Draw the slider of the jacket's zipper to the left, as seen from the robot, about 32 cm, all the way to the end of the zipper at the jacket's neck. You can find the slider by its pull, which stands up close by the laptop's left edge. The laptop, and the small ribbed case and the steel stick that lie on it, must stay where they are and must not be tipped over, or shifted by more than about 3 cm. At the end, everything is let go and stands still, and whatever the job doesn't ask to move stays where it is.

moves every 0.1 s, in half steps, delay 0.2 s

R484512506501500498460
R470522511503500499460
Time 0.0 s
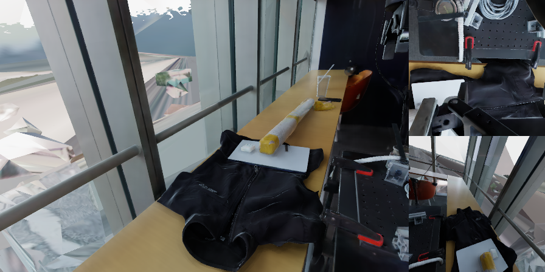C524 R616521384487597478455475414088e685434296

R448540520504502498460
R431552526504504498464
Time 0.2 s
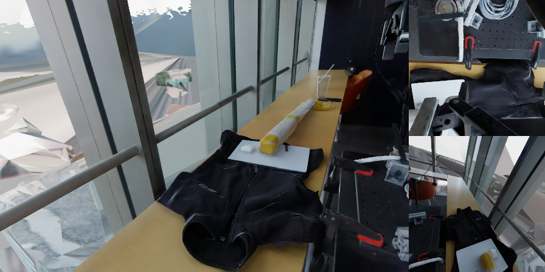C524 R615522384488597479456475414077e684434297

R433550524502504497474
R429554526503504495484
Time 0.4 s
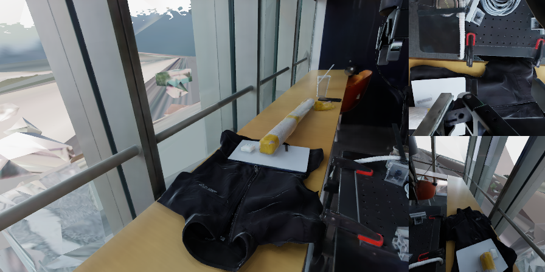C524 R610526386488597480455477413052e681432301

R426554529503504495494
R422556532505504496500
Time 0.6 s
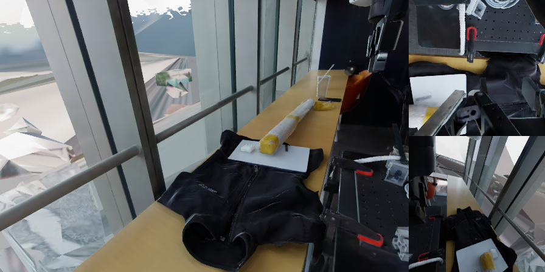C524 R606529387489598481455478413040e679431304

R421558533504506498500
R419558537505506496500
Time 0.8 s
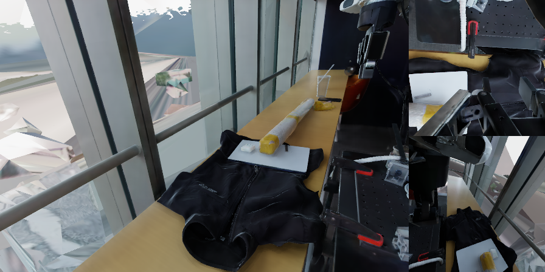C524 R601534389490598483455480413040e675429308

R421556538505506496500
R420558539505506496500
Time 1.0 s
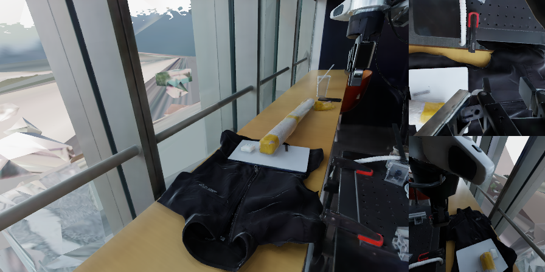C524 R595539391490598484454482413040e668427313

R420560539503504495500
R421560540503504495500
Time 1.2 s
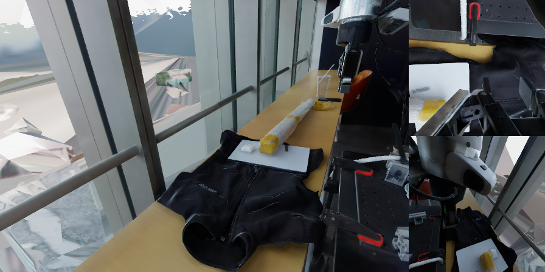C524 R591542392491598486453483413040e664426316

R420562542503504495500
R418564541505506496500
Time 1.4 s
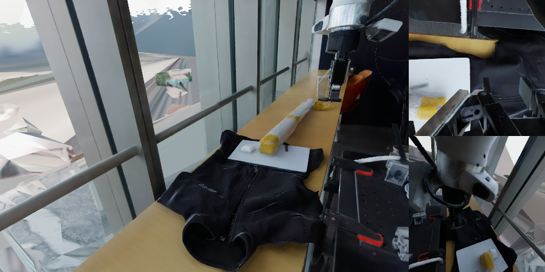C524 R586547394491599486453484413040e658426320

R420564539505506496500
R420566539505506496500
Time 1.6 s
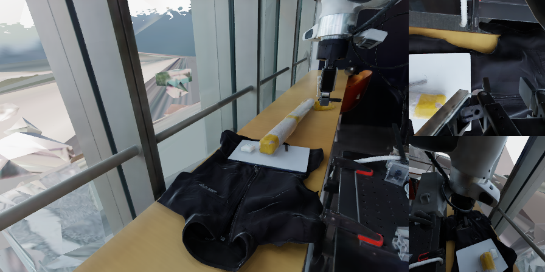C524 R580552396492599488452485413040e651426324

R420568539505506496500
R421568540505504496500
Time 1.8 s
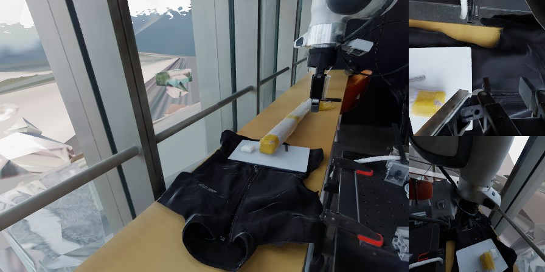C524 R575556398493599489452487413040e644427327

R421570540505504496500
R421572540507504497500
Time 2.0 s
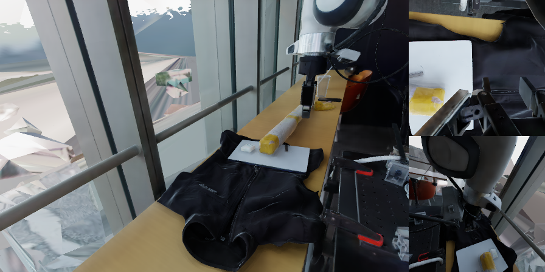C524 R570561400494599490451488414040e637429330

R422574539507506497500
R422576536507506497500
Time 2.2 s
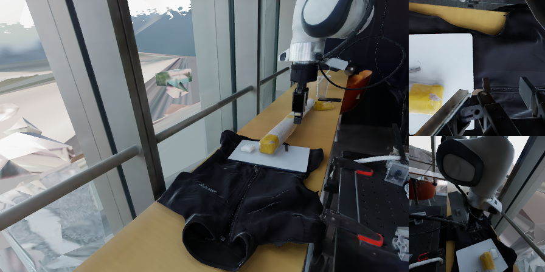C524 R566566402495600492451490413040e630431333

R422576536505506496500
R422576536507506497500
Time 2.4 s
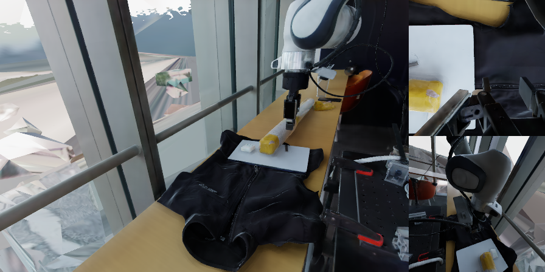C524 R561571404496600493450492414040e623434336

R423576537507506497500
R423580537506506499500
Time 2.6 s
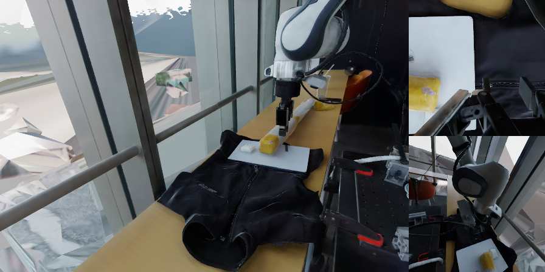C524 R556577406497600495450494414040e617437338

R426578537506506499500
R442558531
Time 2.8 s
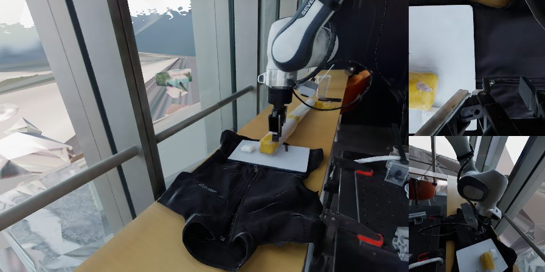C524 R552582407498600496449496414040e612441341

R447552527
R453544523503504502500
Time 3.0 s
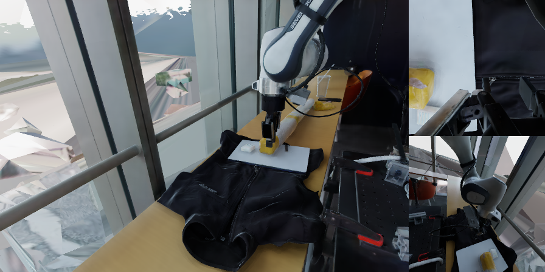C524 R548588409499600497449497414040e607445342

R454540522
R458536519503504502500
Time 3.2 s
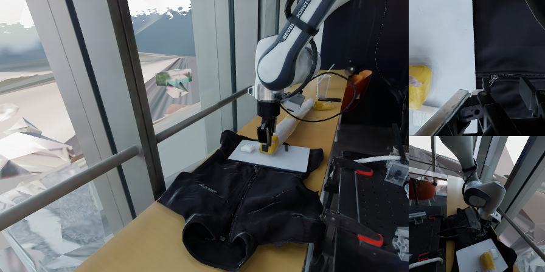C524 R546591410500600498449498414040e604448344

R464530517
R467526516
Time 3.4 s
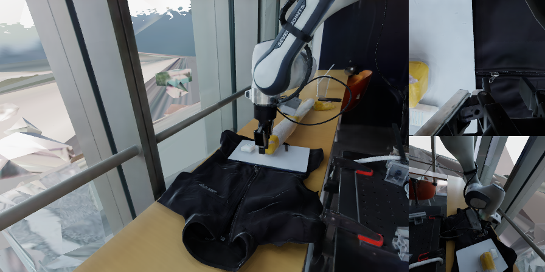C524 R544594411500600499449499414040e601451345

R471522514
R472518512502504501500
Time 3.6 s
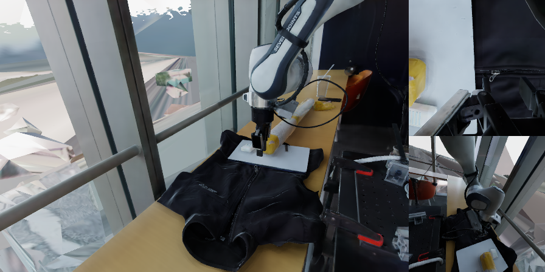C524 R542596412500600499449499414040e600453345

R472518512
R473518511
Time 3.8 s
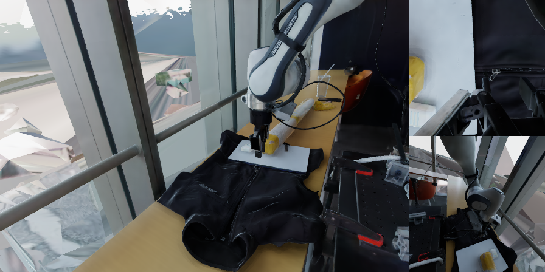C524 R541597412501600499448500414040e599454346

R474518509
R478514507
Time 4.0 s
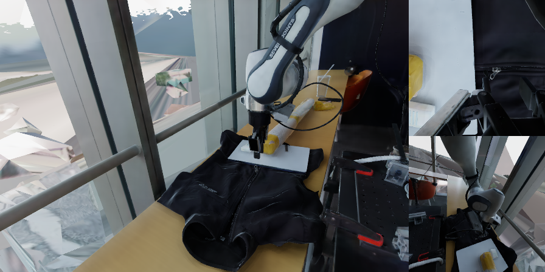C524 R540598413501600500448500414040e598455346

R481508506
R484504506
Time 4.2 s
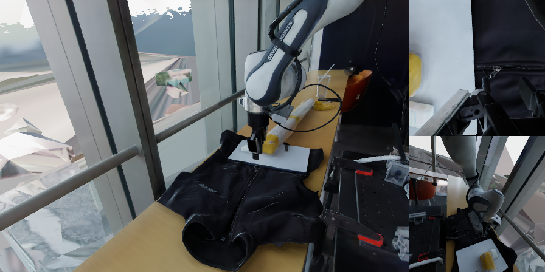C524 R540599413501600500448500414040e597456346

R487502505
R487500505
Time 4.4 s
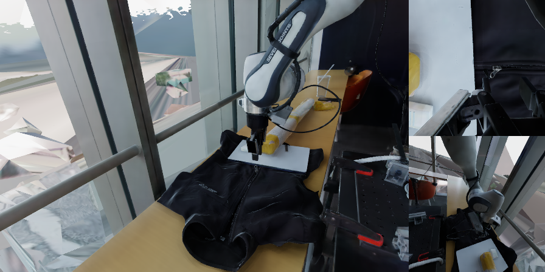C524 R539600413501600500448500414040e597457347

R487500505
R488502504
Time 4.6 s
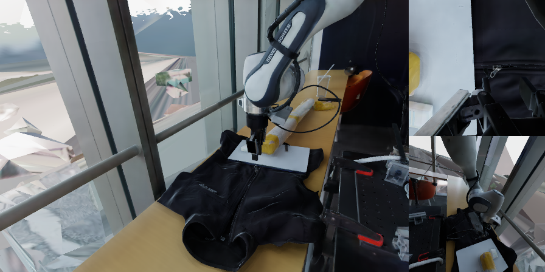C524 R539599413501600500448500414040e597457347

R492502502
R496502502
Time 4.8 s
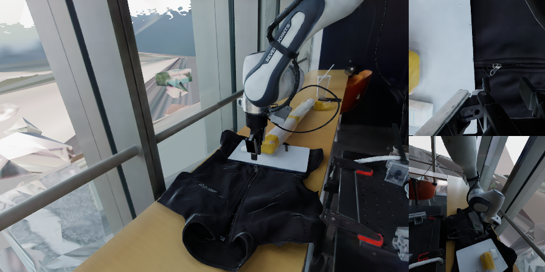C524 R538599414500600500448500415040e596457347

hold
hold
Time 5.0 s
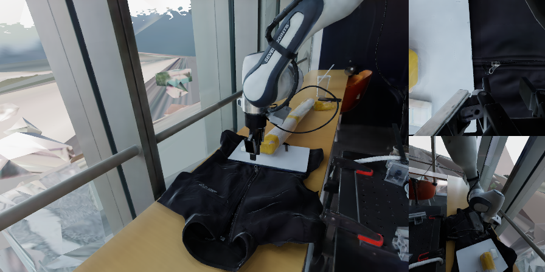C524 R538600414500600500447500415040e596457347

hold
hold
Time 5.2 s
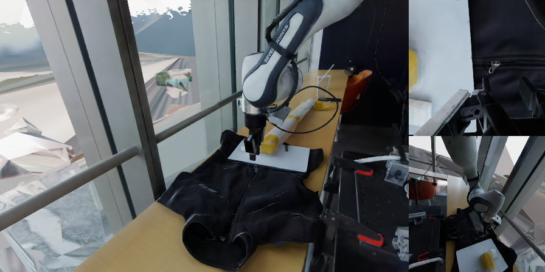C524 R538600414500600500447500415040e596457347

hold
hold
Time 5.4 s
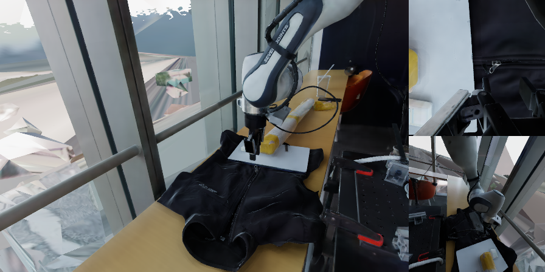C524 R538600414500600500447500415040e596457347

hold
R502520501
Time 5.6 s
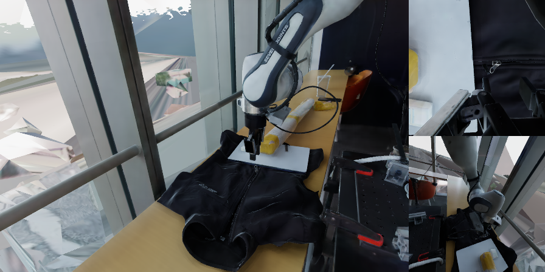C524 R538600414500600500447500415040e596458347

R504536505
R503542507
R504546508
R500542507
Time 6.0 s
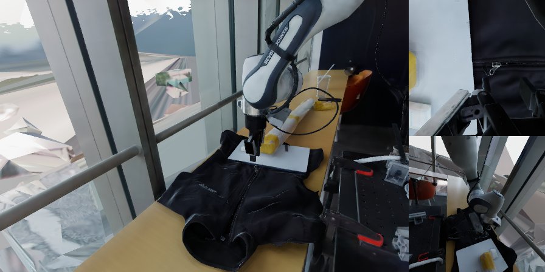C524 R538603414500600499446500416040e595460348

R498536506
R497530508
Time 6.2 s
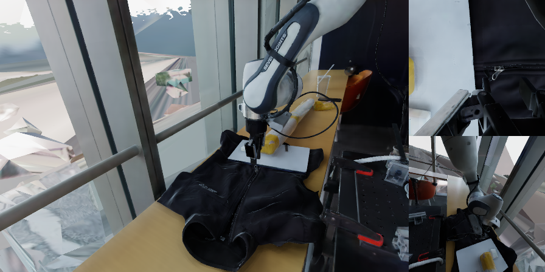C524 R539607414500600499446500416040e594461349

R497524508
R498516506
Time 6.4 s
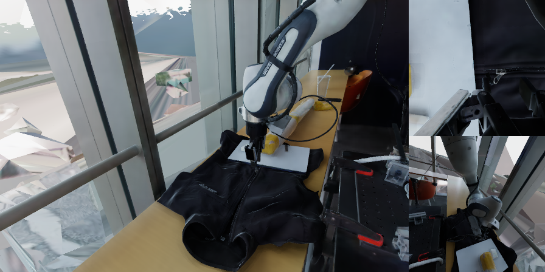C524 R539608414500600499446500416040e594463350

R498516506
R498516503
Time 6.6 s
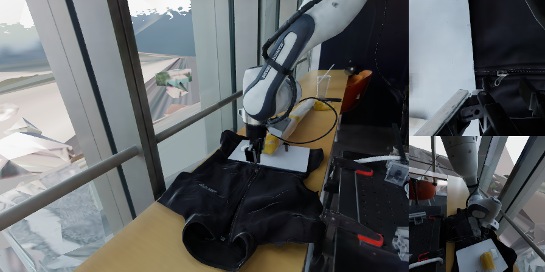C524 R539610415500600499445500416040e593464350

R498518503
R499514504
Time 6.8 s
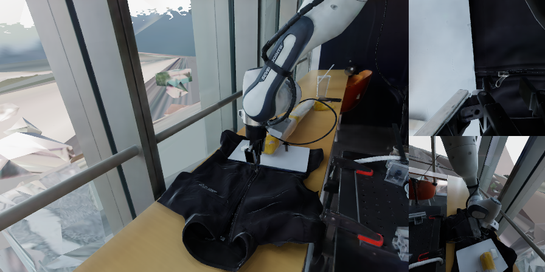C524 R538611415500600499445500416040e593464351

R499510504
R499506504
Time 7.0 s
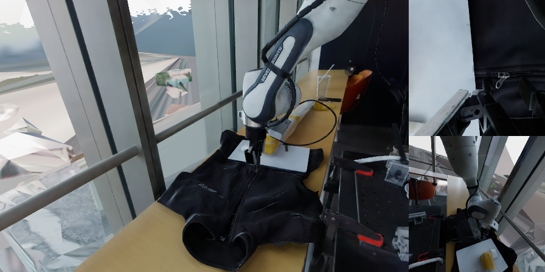C524 R538612415500600499445500416040e593465351

R499504504
R498502503
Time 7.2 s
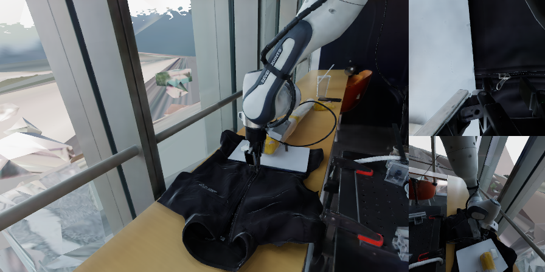C524 R538612415500600500445500416040e593465351

hold
hold
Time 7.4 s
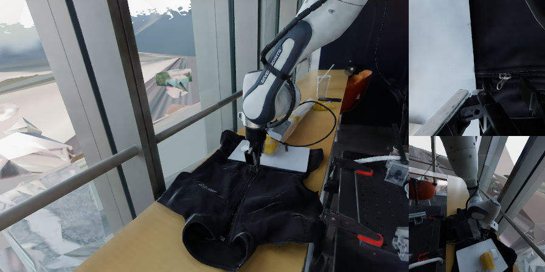C524 R538612415500600500446500416040e592465351

hold
hold
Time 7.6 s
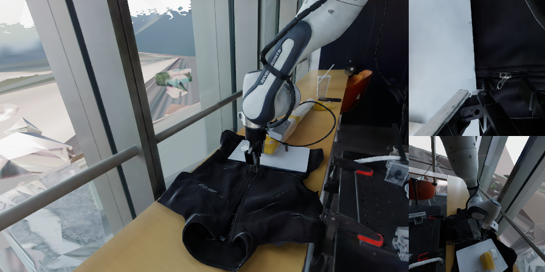C524 R538612415500600500447500415040e592466351

hold
hold
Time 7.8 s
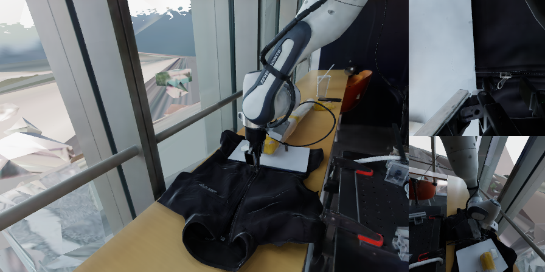C524 R538613415500600500447500415040e592466351

R500500500502500501460
R500500500502500501460
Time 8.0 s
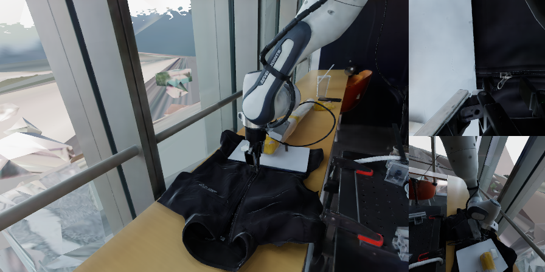C524 R538613415500600500447500415039e592466351

R501500498500500500463
R502500497500500500473
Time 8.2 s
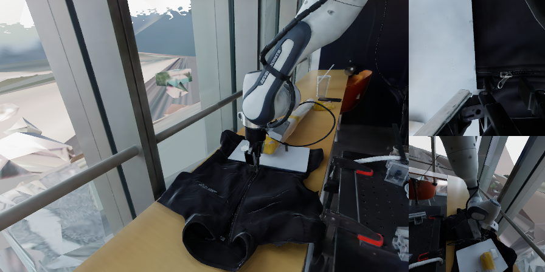C524 R538613416499600500447500415025e592466351

R502500497500500500478
R502500497500500500478
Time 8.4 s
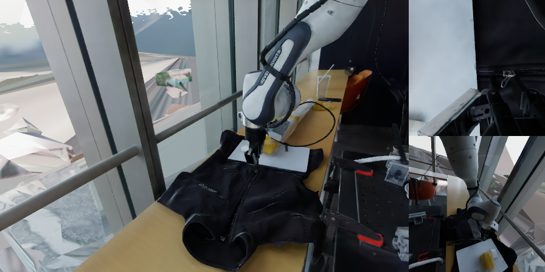C524 R538613416499600500447500415023e592466351

R502500497500500500478
R502500497
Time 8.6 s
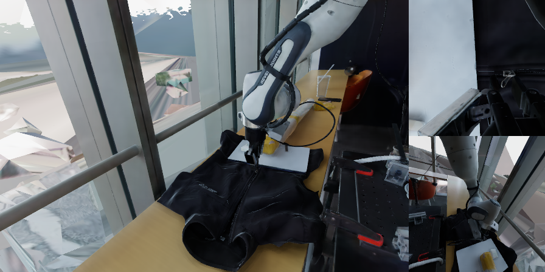C524 R538613416499600500447500415022e592466351

R502500497
R502500497
R502500497
R502500497
R502500497
R497500486
R491498474
R475498451
R463498431
R452496414
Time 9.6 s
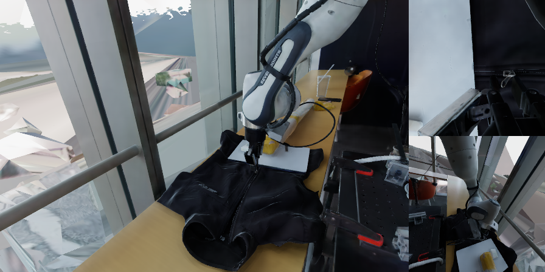C524 R537613414499600500448500415022e592466350

R448496406
R450496410501506498490
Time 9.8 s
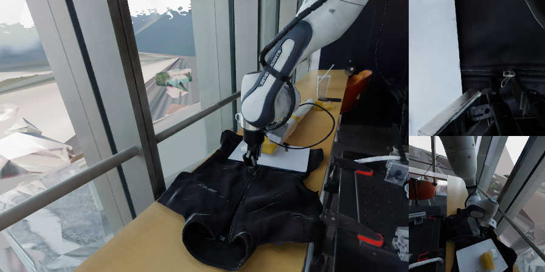C524 R533612408499600500449499414022e591465348

R452496414501506498490
R453496417501506498490
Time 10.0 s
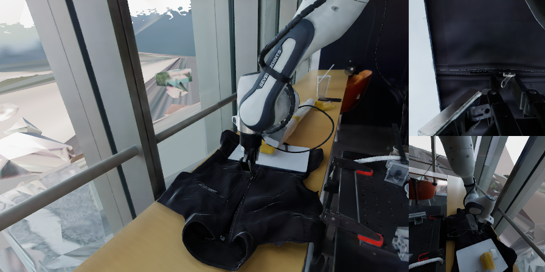C524 R529612401499600500449499414022e590464345

R457496422501506498490
R457496422501506498490
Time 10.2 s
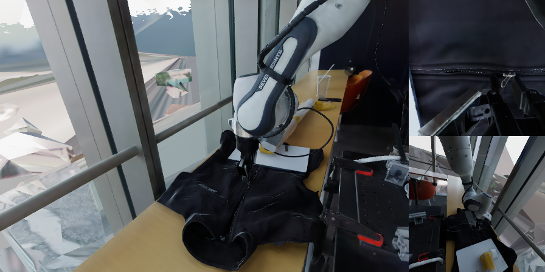C524 R524612393499600500449499414022e588464341

R456496419501506498490
R458496423502506497490
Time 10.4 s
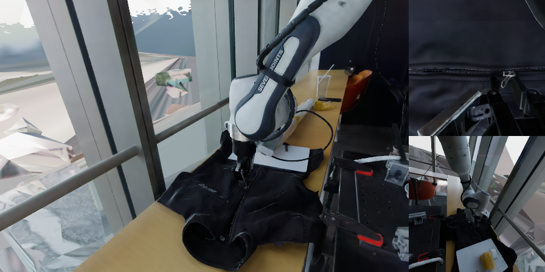C524 R520612388498600500449499414022e587464338

R457496422501506496490
R456496419501506496490
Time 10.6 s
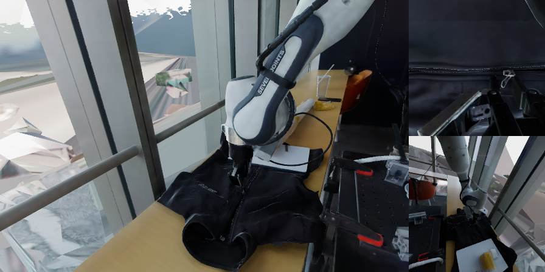C524 R518612383498600500449499414022e586464335

R457496424501504496490
R456498423501504496490
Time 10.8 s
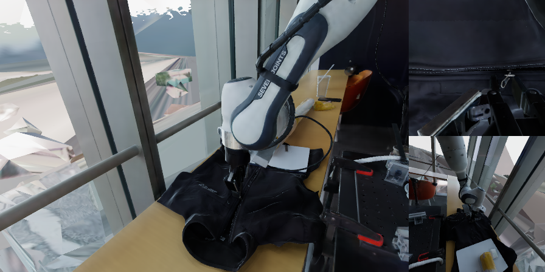C524 R513611375497600500448499414022e585464332

R454498422502504494490
R456498423502504494490
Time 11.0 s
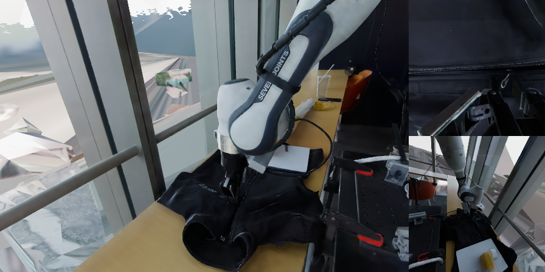C524 R511611371497600500448498414022e584464330

R456498423500504493490
R458498430500504493490
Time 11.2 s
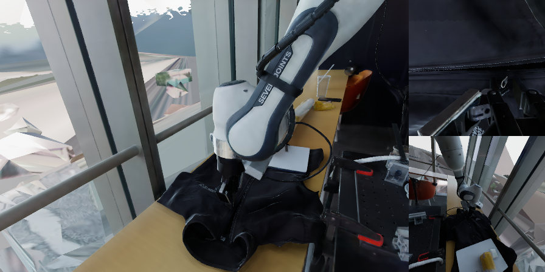C524 R507611365496600500448498414022e583465327

R464498439501504491490
R471498451501504491490
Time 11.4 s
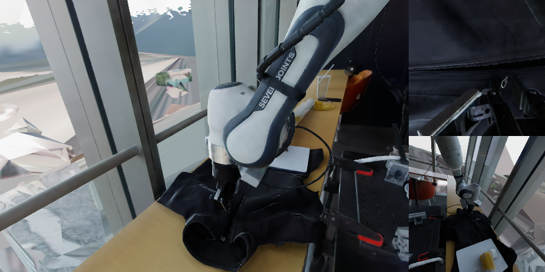C524 R503611359496600500448498415022e583465324

R477500460501502491490
R483500469501502491490
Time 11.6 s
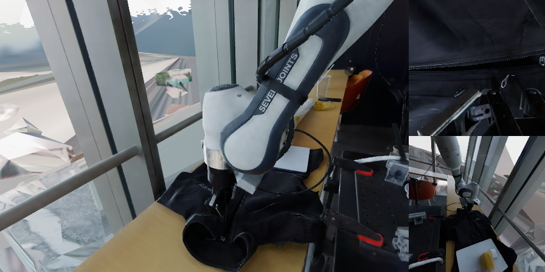C524 R501611355496600500448497415022e582466322

R487500477501502491490
R489500480502504489490
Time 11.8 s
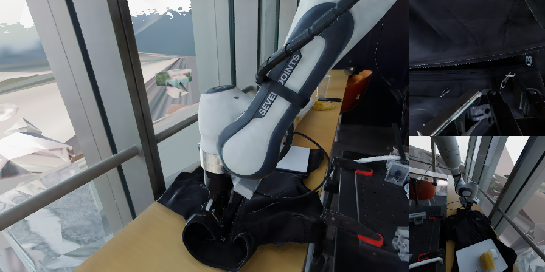C524 R499611351495600500448497414022e581466320

R491498482502504489490
R491498482502504489490
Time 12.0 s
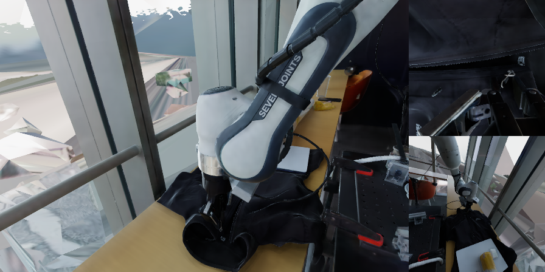C524 R498611350496600499448497414022e581467320

R493498485501502491490
R495498489501502491490
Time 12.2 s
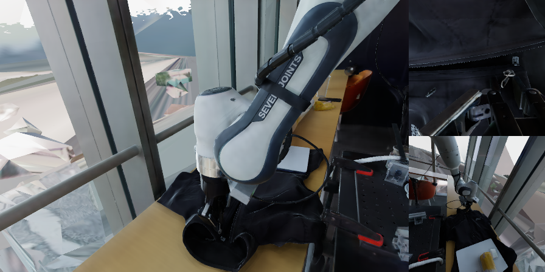C524 R497611349496600499448497415022e581467319

R496498492502502489490
R497500493502504489490
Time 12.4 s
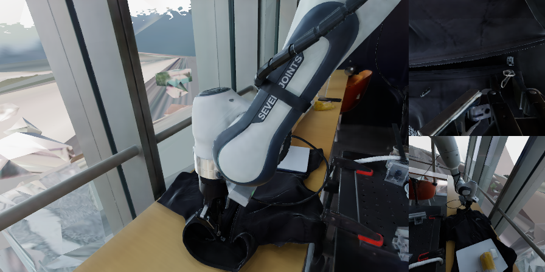C524 R496611348496600499448497414022e581467319

R499500494503504492490
R498498496503502492490
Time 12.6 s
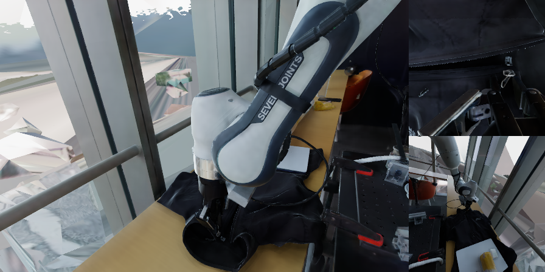C524 R496611347496600499448497415022e581467319

R498498496503502492490
R498498496503502492490
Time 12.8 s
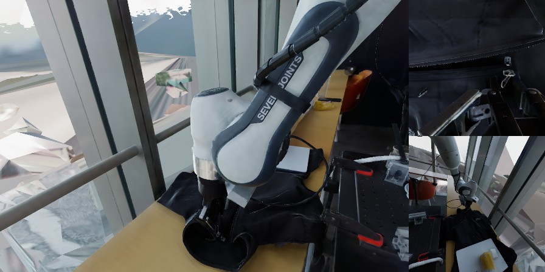C524 R496611347496600499448497415022e581467319

R498498496503502492490
R498498496503502492490
R498498496502502494490
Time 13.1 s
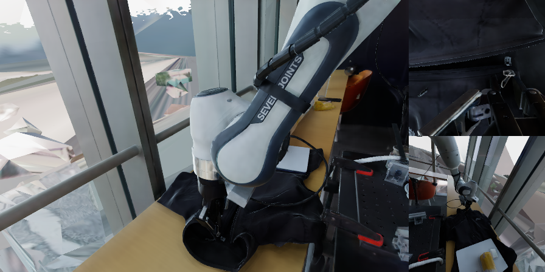C524 R496611347498600500448499415022e581468318

R498498496
R498500496
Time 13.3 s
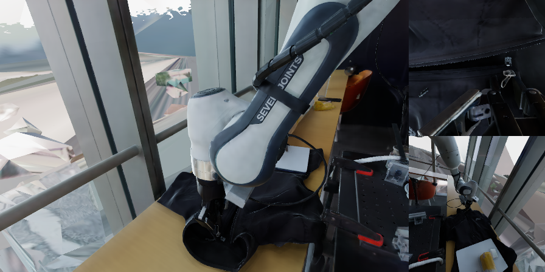C524 R496611347499600500447500415022e580468318

R498500496
R498500496
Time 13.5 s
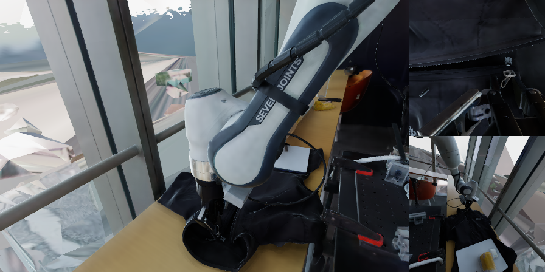C524 R496611347500600500447501415022e580468318

R498500496
R498500496499500502523
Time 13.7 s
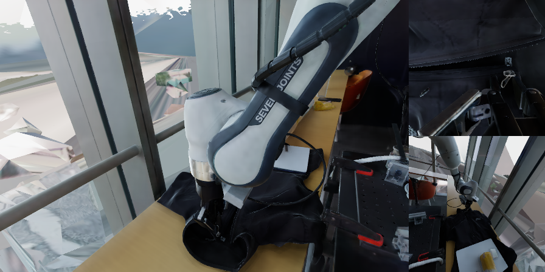C524 R496611347500600500447501415022e580468318

R498500496499500502523
R498500496499500502523
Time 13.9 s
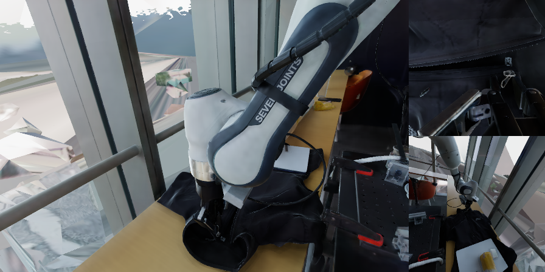C524 R496611347501600500447501415022e580468318

R497500501499500502515
R500500510499500502506
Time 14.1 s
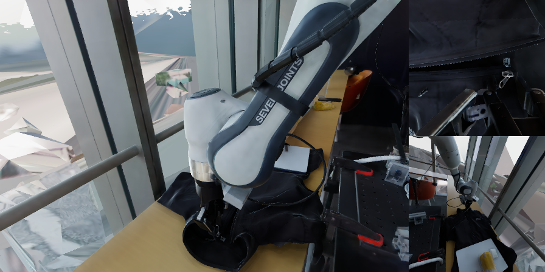C524 R496611346500600500447501415039e580468317

R503500514
R503500514
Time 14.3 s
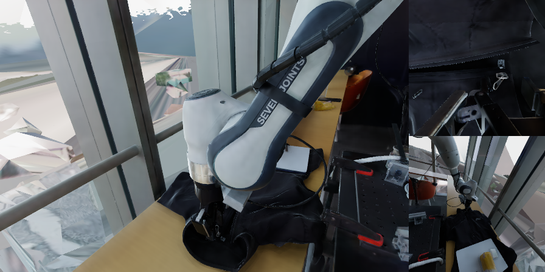C524 R496610345500600500447501415045e580468317

R500500510
R499500504
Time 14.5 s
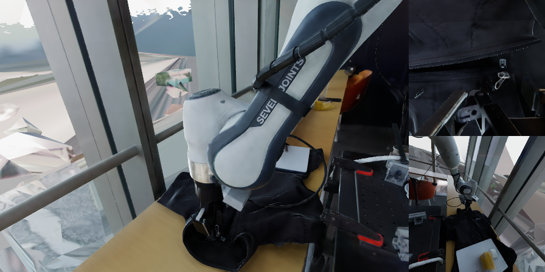C524 R496610346500600500447501415045e580468317

hold
R498500496
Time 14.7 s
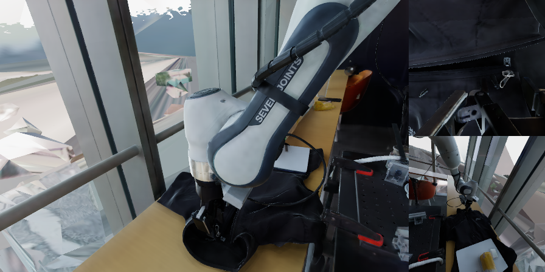C524 R496611347500600500446500416045e580468318

R498498496
R498480499
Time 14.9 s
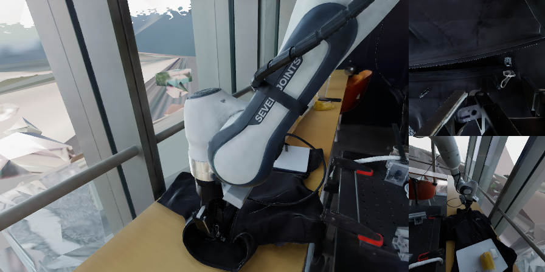C524 R496611347501600500447500415045e580468318

R497462501
R499416502
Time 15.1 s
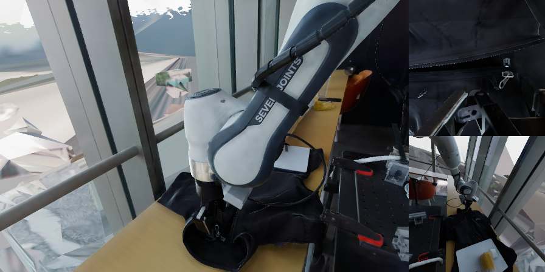C524 R496610347500600500447500415045e580468318

R504374501
R512354501
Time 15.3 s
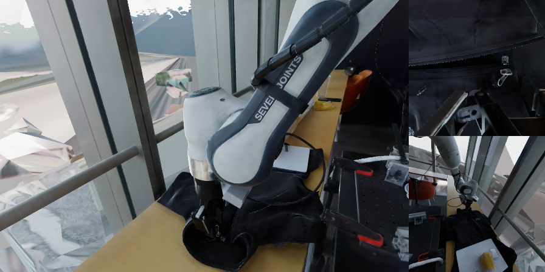C524 R494606347498600500447499415045e581466318

R524350500
R533392498502502494500
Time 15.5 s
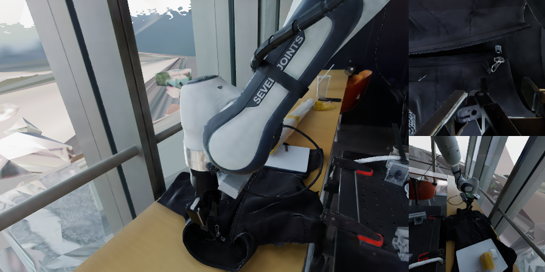C524 R492599347497600499448498415045e584462318

R538438497503502492500
R538478497505504493500
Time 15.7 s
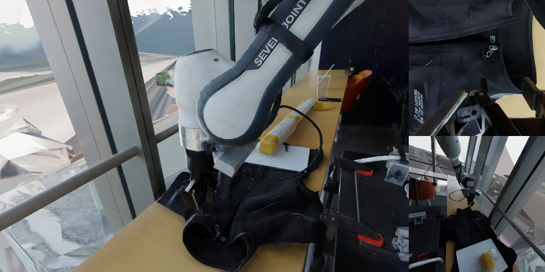C524 R491588347496600498448497415045e587457318

R536498501506504492500
R530502502506504492500
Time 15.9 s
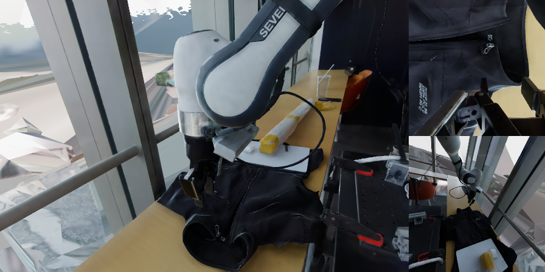C524 R492586347497600498448497414045e589455318

R525496503506504495500
R519494501503504495500
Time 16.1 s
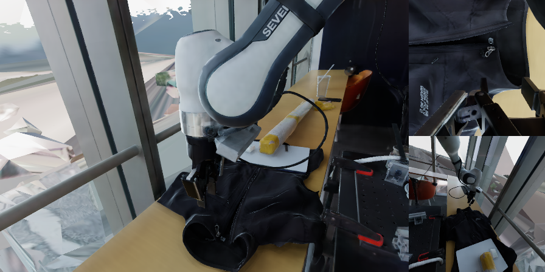C524 R494586347498600499448498414045e589455317

R513492499
R508490498
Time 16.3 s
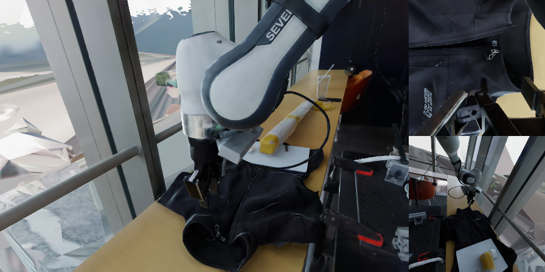C524 R495587347499600500447500415045e589454317

R504492501
R502496501
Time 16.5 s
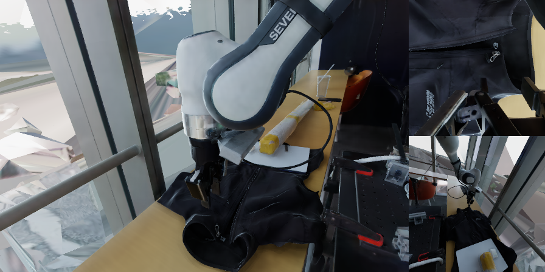C524 R496586347500600500447500415045e590454316

hold
hold
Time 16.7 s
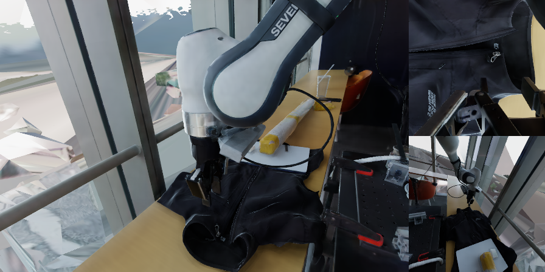C524 R496585347500600500447500415045e590454316

hold
hold
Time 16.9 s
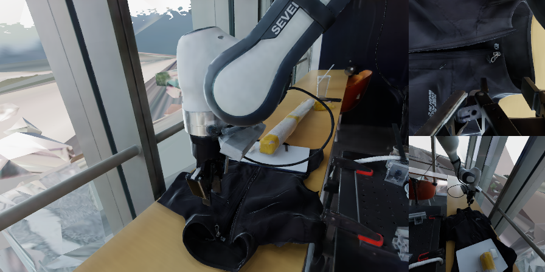C524 R496585347500600500447500415045e590454316

hold
hold
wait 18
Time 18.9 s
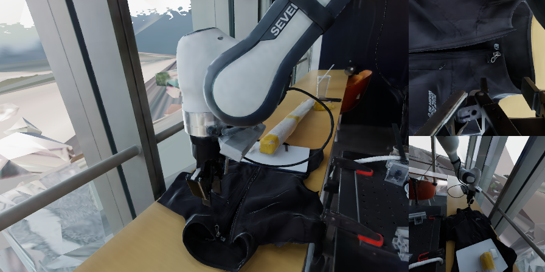C524 R496585347500600500447500416045e590454317

done
